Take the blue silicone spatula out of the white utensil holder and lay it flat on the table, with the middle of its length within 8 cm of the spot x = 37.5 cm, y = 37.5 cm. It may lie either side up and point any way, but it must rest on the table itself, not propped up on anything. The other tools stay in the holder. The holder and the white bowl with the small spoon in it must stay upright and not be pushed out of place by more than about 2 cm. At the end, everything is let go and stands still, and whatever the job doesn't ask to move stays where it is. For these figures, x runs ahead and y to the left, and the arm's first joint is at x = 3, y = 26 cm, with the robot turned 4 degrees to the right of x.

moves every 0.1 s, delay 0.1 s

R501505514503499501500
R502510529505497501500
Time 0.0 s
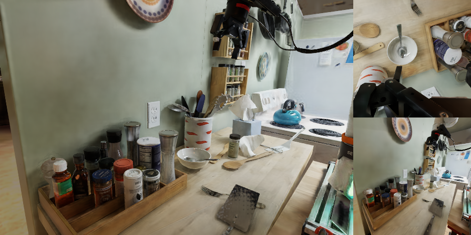C513 R539489419479597493418478446088e655422361

R503514539507496502500
R505517547508495502500
R505518550509495502500
R505517548509495502500
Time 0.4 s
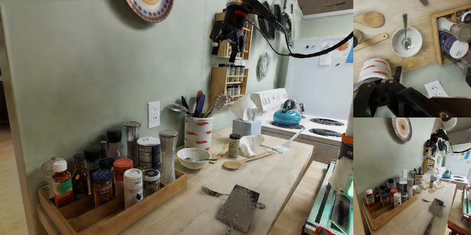C513 R539493431477597498421480442088e653422363

R505517548510494502500
R505517549510494502500
R505516547510494501500
R506516548510494501500
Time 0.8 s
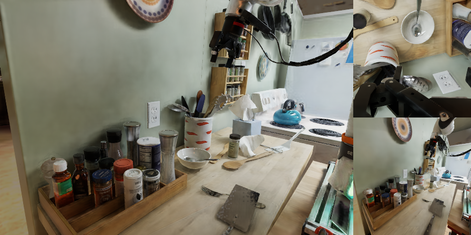C513 R540497442475597504424483438088e651420366

R505516549510494501500
R505515547510494502500
R505516548510494502500
R506517548510494502500
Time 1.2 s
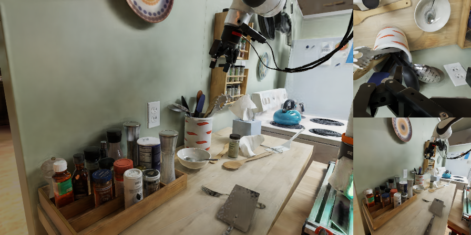C513 R541501456473595511427487433088e647419369

R506516547510495501500
R506516548510495501500
R505516547510494501500
R505515545509494501500
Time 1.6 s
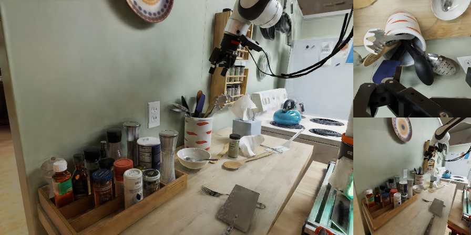C513 R542506469470594518430491429088e644418374

R504511534507496500500
R503509529506496500500
R502506526506496500500
R502504525506496501500
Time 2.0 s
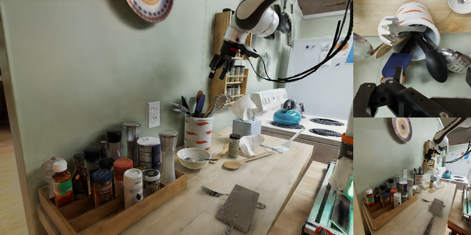C513 R543510478468592522433495426088e640418379

R502503524505497501500
R501503521505498501500
R500502518504498501500
R499501516504498500500
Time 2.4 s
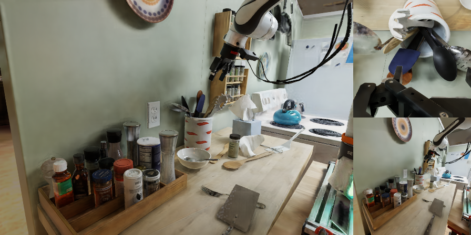C513 R544512483467591525434497425088e638418381

R499501515503498500500
R499500516503498501500
R500500515503498501500
R500499512503498501500
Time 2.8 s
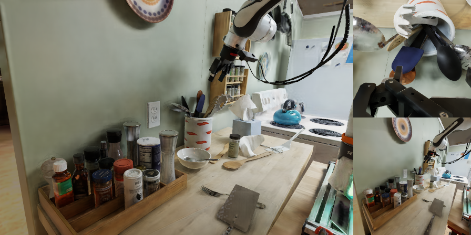C513 R544513486467591527435499424088e637418383

R499499509
R498498507
R498497506
R498497505
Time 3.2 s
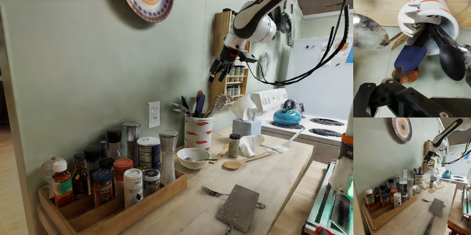C513 R545513487467590528436500424088e637418383

R498497505
R498498504
R499499503
hold
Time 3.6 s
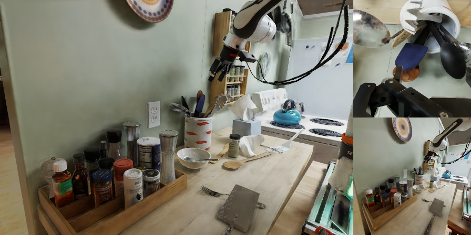C513 R545513488466590528436500423088e637418384

hold
hold
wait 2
R494509509498500501500
R488518520496499502500
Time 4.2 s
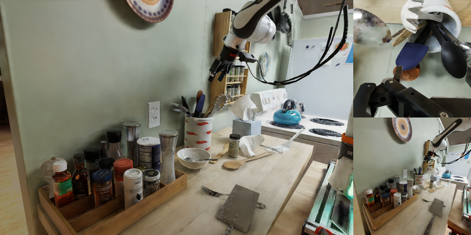C513 R544513489466590528436500423088e636418385

R487519522497499502500
R484525530497499502500
R482528532496499502500
R484523527497499502500
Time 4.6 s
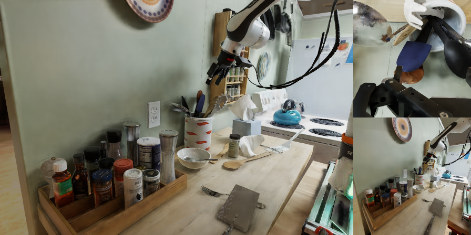C513 R542518495463589525437495423088e631419391

R483524528497499502500
R481526528497499502500
R480528526
R481530524
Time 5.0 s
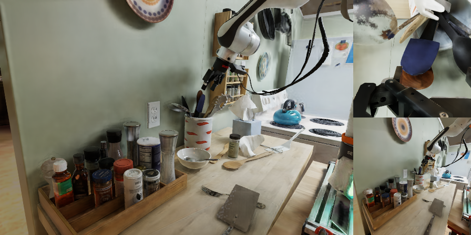C513 R537526502460589521438491422088e622421399

R485523517
R487520513
R488517510
R489515508
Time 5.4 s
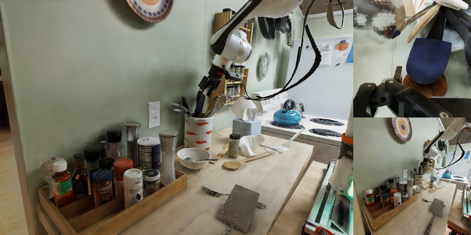C513 R534533507460590520438490422088e615425405

R491510505
R491509504
R492508503
R492508503
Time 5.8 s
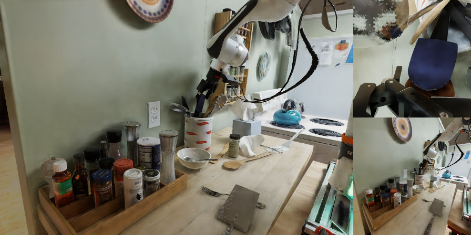C513 R532537509460590520438490422088e611427408

R493508503
R493509503
R494508503
R495507503
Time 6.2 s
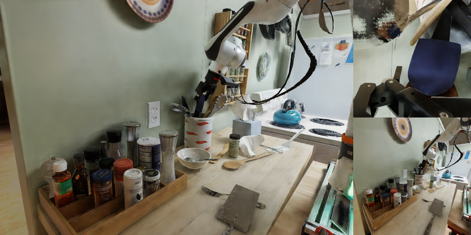C513 R531540510460590520438490422088e610428410

R496504502
R497502501
R497500500
R498499500
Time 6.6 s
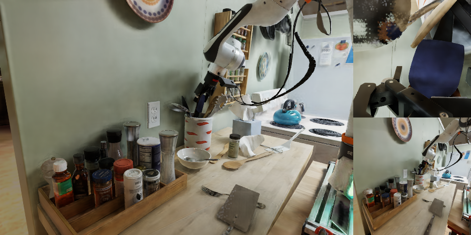C513 R530541511461590520438490422088e609429411

R498499499
hold
hold
hold
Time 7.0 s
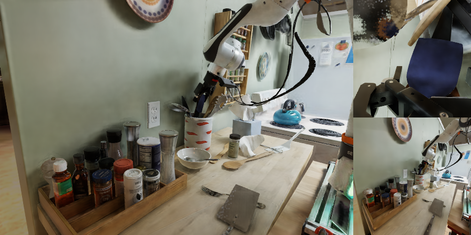C513 R529541511460589520438490422088e609429411

hold
hold
hold
hold
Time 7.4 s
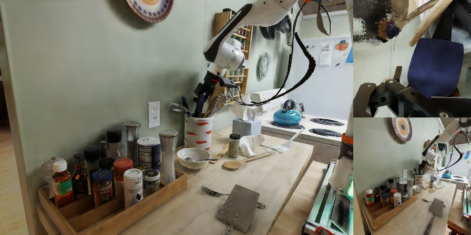C513 R529541511460589520438490422088e609429411

R498500495498499502495
R495501490496498503495
R496501491496498503500
R497501489495498503495
R497502487494497503495
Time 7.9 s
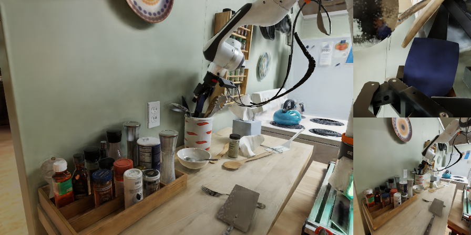C513 R528541509457588519439487422082e609429411

R496502486494497503500
R496501486494497502495
R496500486494497502495
R495500486494497503500
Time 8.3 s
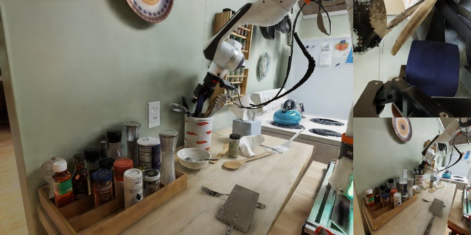C513 R527542507455588514440482422073e609429411

R496499487494497503500
R497499490496497502460
R499498493497498501460
R499498494497498501460
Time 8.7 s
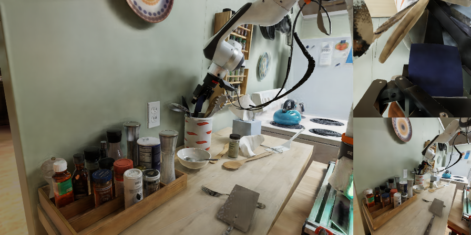C513 R526543505453587512441479422068e609429412

R499498494497498500460
R500498494497498500460
R500498495498499500460
R501499496
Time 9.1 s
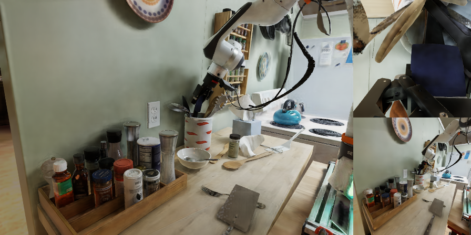C513 R525543504452587510442477422064e609429412

R501499497
R501499497
R501499497
R501499498
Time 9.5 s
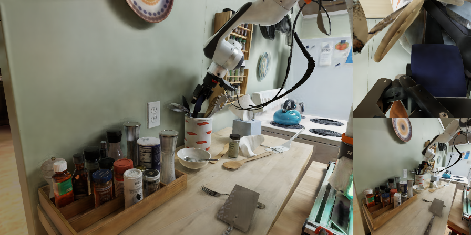C513 R525542504452587509442477422063e610429412

R502500498
R502500499
R502500499
R502500499
R502500499
R502500499
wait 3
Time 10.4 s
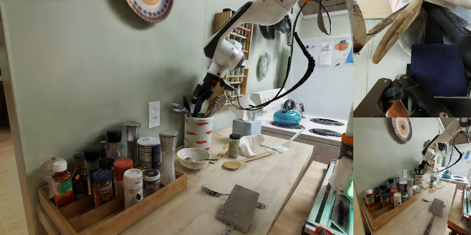C513 R525542503452587509442476422063e610428411

hold
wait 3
R500490501503500499490
R500480501505500498490
R500463501507501498490
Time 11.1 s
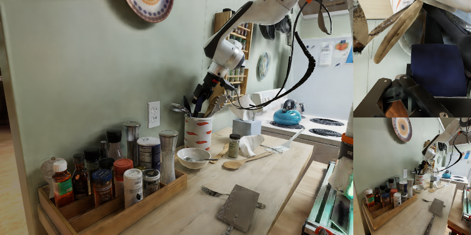C513 R526542503453588509443478421063e610428411

R499450499509501498490
R500438498510502498490
R501431497511502498490
R502428496511502498490
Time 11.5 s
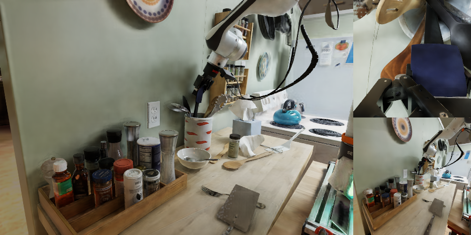C513 R526528504456588516443486419063e615424405

R502428495511502498490
R502429493509502499490
R502429492508502499490
R502428489506501499490
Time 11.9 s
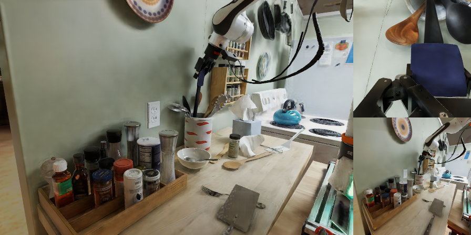C513 R527506503459587527442497419062e624420396

R501427487504501499490
R499430482502499499490
R497435478501498499490
R497453470501494496490
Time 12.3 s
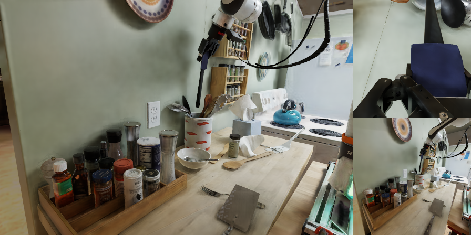C513 R529485498461587530442502419062e632418389

R496468463502491493490
R494483472502492495490
R494496469502491494490
R496506466502489492490
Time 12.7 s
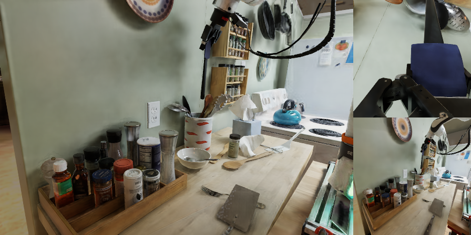C513 R530475488463589529448506415062e637418383

R498511464502487491490
R499512459503485490490
R500512456503483490490
R500511457503484491490
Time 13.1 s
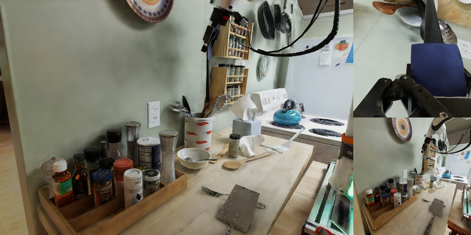C513 R531479477469592526459511410062e640418380

R501511456504483490490
R502512456504482490490
R502511461504483491490
R503513461503483490490
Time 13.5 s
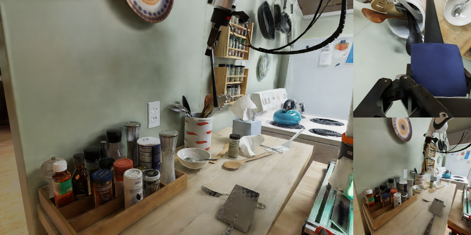C513 R532484464476594523474517405062e643418376

R505514460503482489490
R503512466503484491490
R503514465503482490490
R505516464504481489490
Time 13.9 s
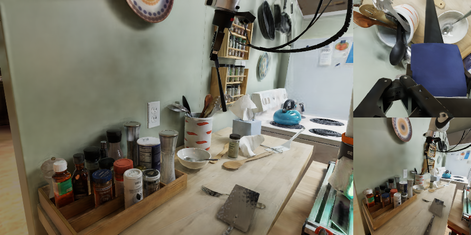C513 R535489453484596522490521403062e647419373

R503512471503484491490
R505514470503482491490
R507517469503480489490
R505513476503484492490
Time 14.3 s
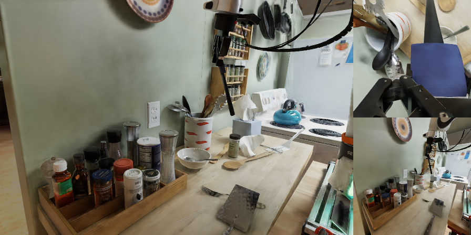C513 R538494444491597522508523403062e649419371

R506515475503483491490
R508518473503481489490
R511522470503478487490
R512525467503477486490
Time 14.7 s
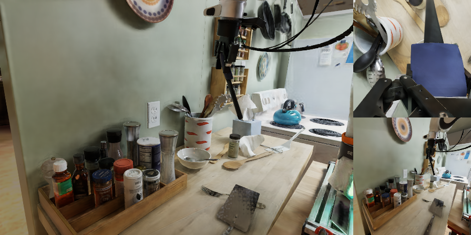C513 R542501436499597524526523406062e651420370

R513525467503476486490
R513525467504476485490
R513525467504475485490
R513525467503475485490
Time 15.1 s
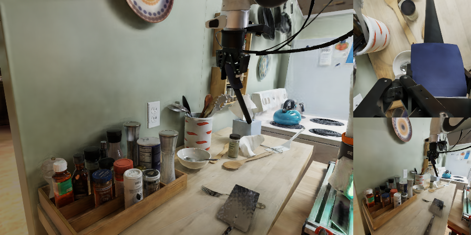C513 R548510427510596527549519415062e653420369

R512525467503476486490
R512525467503476486490
R511526468503477486490
R511528470502478487490
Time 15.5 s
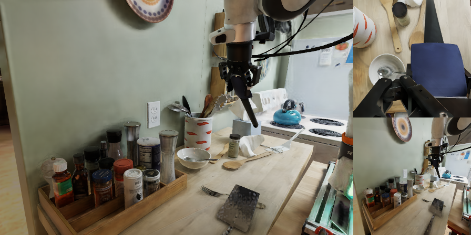C513 R554519417518592534568512428062e653420369

R506533476501482490490
R501535483500486493490
R495533488500490496490
R489531492499492498490
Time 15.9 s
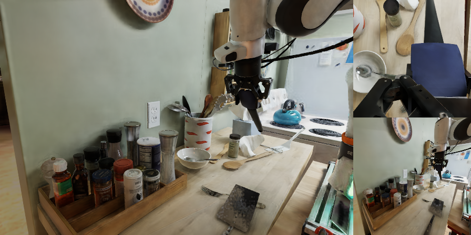C513 R560528411524589539579506439062e653420369

R486527494498495500490
R485524494498496501490
R485520495499498502490
R485517495
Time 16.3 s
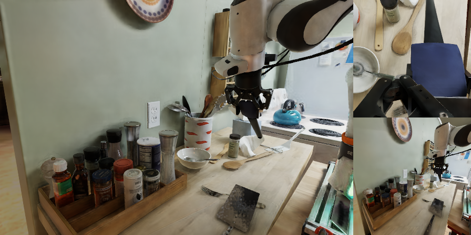C513 R561536410524588540582503443062e649419370

R485514495
R484513496
R484513496499499503490
R485513496
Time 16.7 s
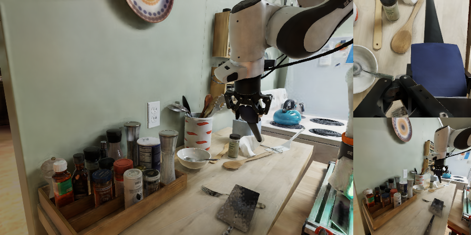C513 R561539410524588540582503443062e647419371

R485511496
R485508497
R485505497
R485503497
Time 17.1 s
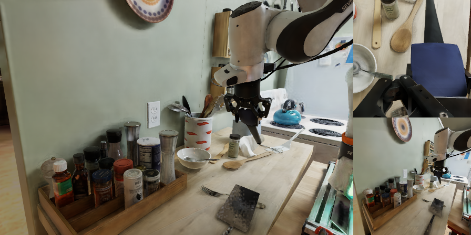C513 R561542410524588540582503443062e645419372

R485503497
R485503497
R488502497
R491501498
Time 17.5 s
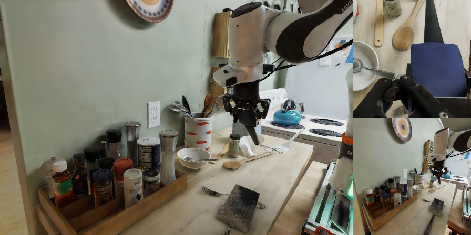C513 R559542410523589540582504444062e644419372

R493500499
R496499499
R498499499
hold
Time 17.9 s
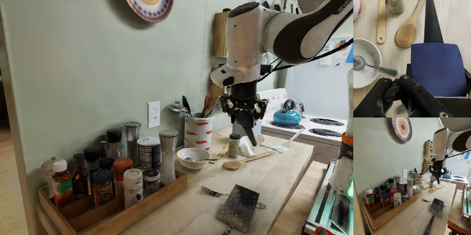C513 R557543409522589539582505444062e643418372

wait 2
R502500500
R502500500
R502500500
R502500500
R502500500
hold
R502500500
R502500500
R502500500
R502500500
R502500500
hold
R501514500
R500529500
R499531500
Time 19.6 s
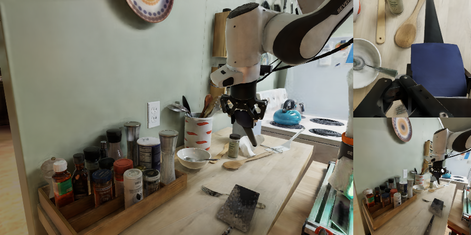C513 R557544409522589539582504443062e641418372

R495541501500500500490
R493546501
R492540501
R490542497
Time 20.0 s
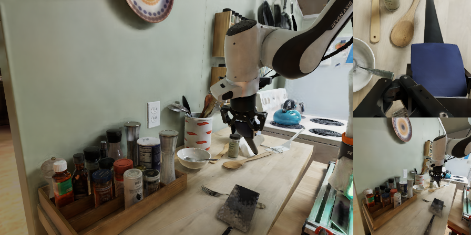C513 R558554409524589539581504442062e634418375

R488544494
R485544489
R482545485
R480545484
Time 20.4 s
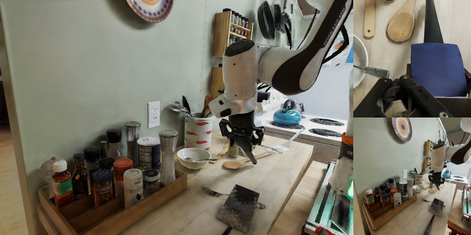C513 R558565408524589540581504442062e623419380

R480546484
R482550487
R485551490
R488541493
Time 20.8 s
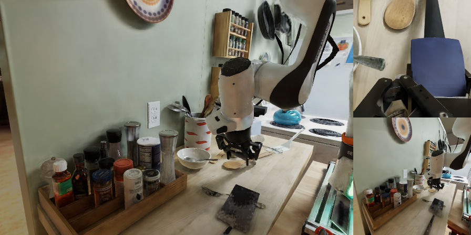C513 R555576405523588541582505442062e610422386

R490538496
R491534498
R492532498
R492528498
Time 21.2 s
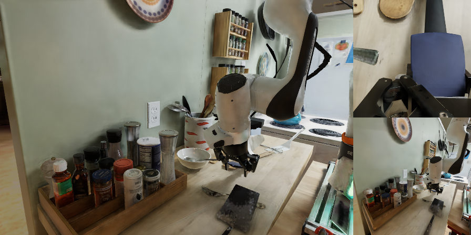C513 R554585404524588540581504442062e600427391

R493525497
R493522497
R493520497
R493518496
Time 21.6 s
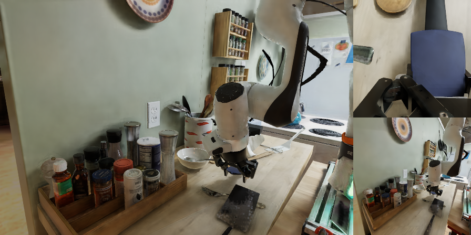C513 R554590404524588540581504442062e595430394

R493518496
R494518496
R494516496
R494513497
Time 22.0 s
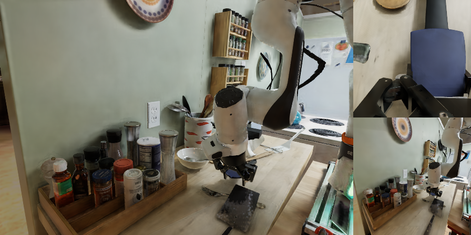C513 R554593404525589540581504442062e593432395

R494510497
R494508497
R494508497
R494507497
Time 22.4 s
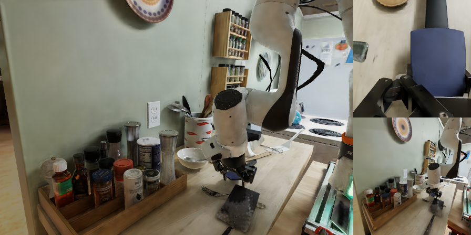C513 R553594404525589539581504442062e591433395

R495507497
R497505498
R498503499
hold
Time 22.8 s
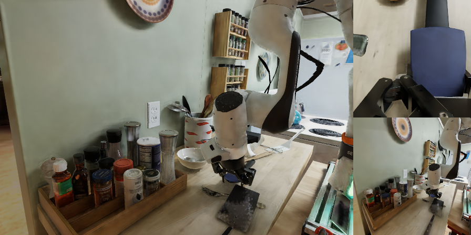C513 R552596403523589539582504443062e590434395

hold
hold
hold
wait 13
R501498500500501500517
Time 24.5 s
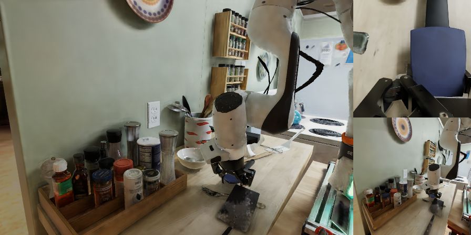C513 R552596403523589539582504443062e590434395

R501498500500501500517
R501498500500501500517
R501498500500501500511
hold
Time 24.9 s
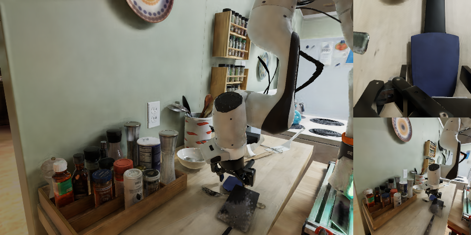C513 R552596403522589539582504443077e590434395

hold
R502500500
R502500499
hold
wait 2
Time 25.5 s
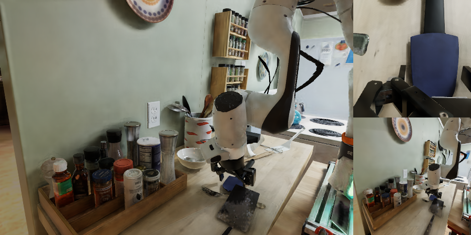C513 R552596403523589539581504442079e590434395

hold
R500488500
R500476500
R500462501
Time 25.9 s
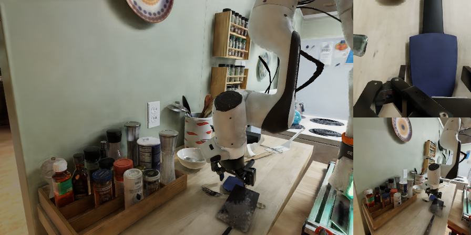C513 R552595403523590538580504441079e591433395

R500452502
R501442503501497499505
R502436503501497499505
R503432503501496500509
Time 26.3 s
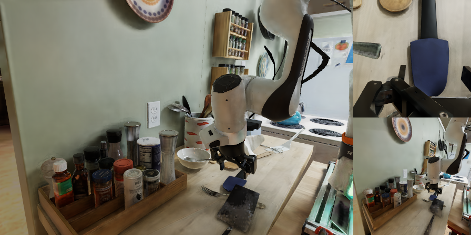C513 R551583402524590537580504440081e601427390

R503430503501496500505
R503449503501496500500
R503468503501496500500
R503486501500497500500
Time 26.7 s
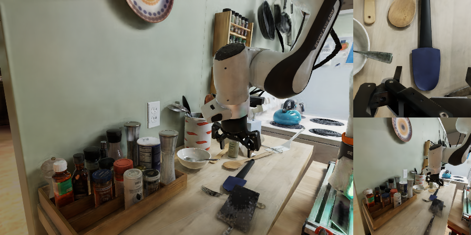C513 R552564403523589539580505440088e618420381

R502497499
R500501498499498498500
R498501498499497499500
R497500498
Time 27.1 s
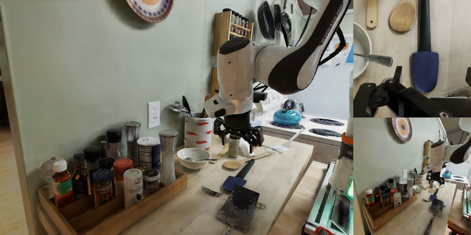C513 R553563404523589539581505441088e621419379

R497500498
R497500498
R497500498
R497500499
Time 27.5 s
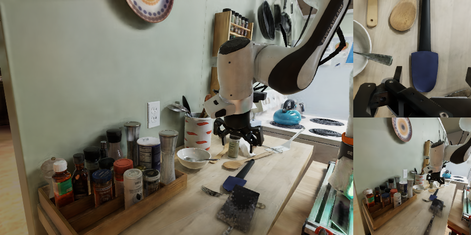C513 R553563403523589539582504443088e621419379

R497500499
R497500499
R498501499
hold
hold
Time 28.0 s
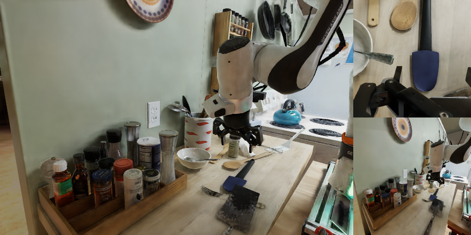C513 R552563403523589539582504443088e621419379

hold
hold
hold
hold
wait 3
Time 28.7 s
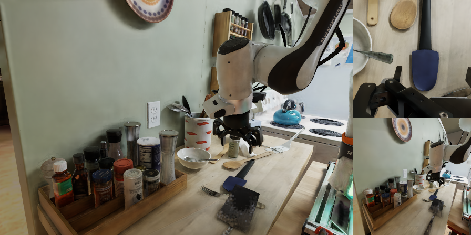C513 R552563403523589539582504443088e621419380

hold
hold
hold
hold
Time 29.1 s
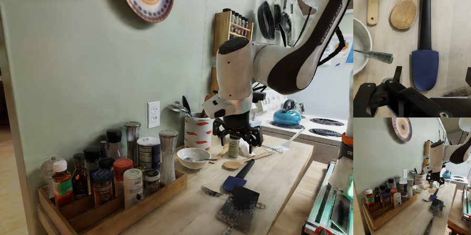C513 R552563403523589539582504443088e621419380

hold
hold
hold
hold
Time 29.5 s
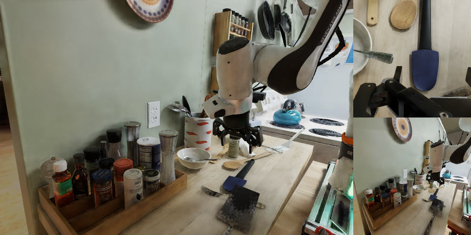C513 R552563403523589539582504443088e621419380

done
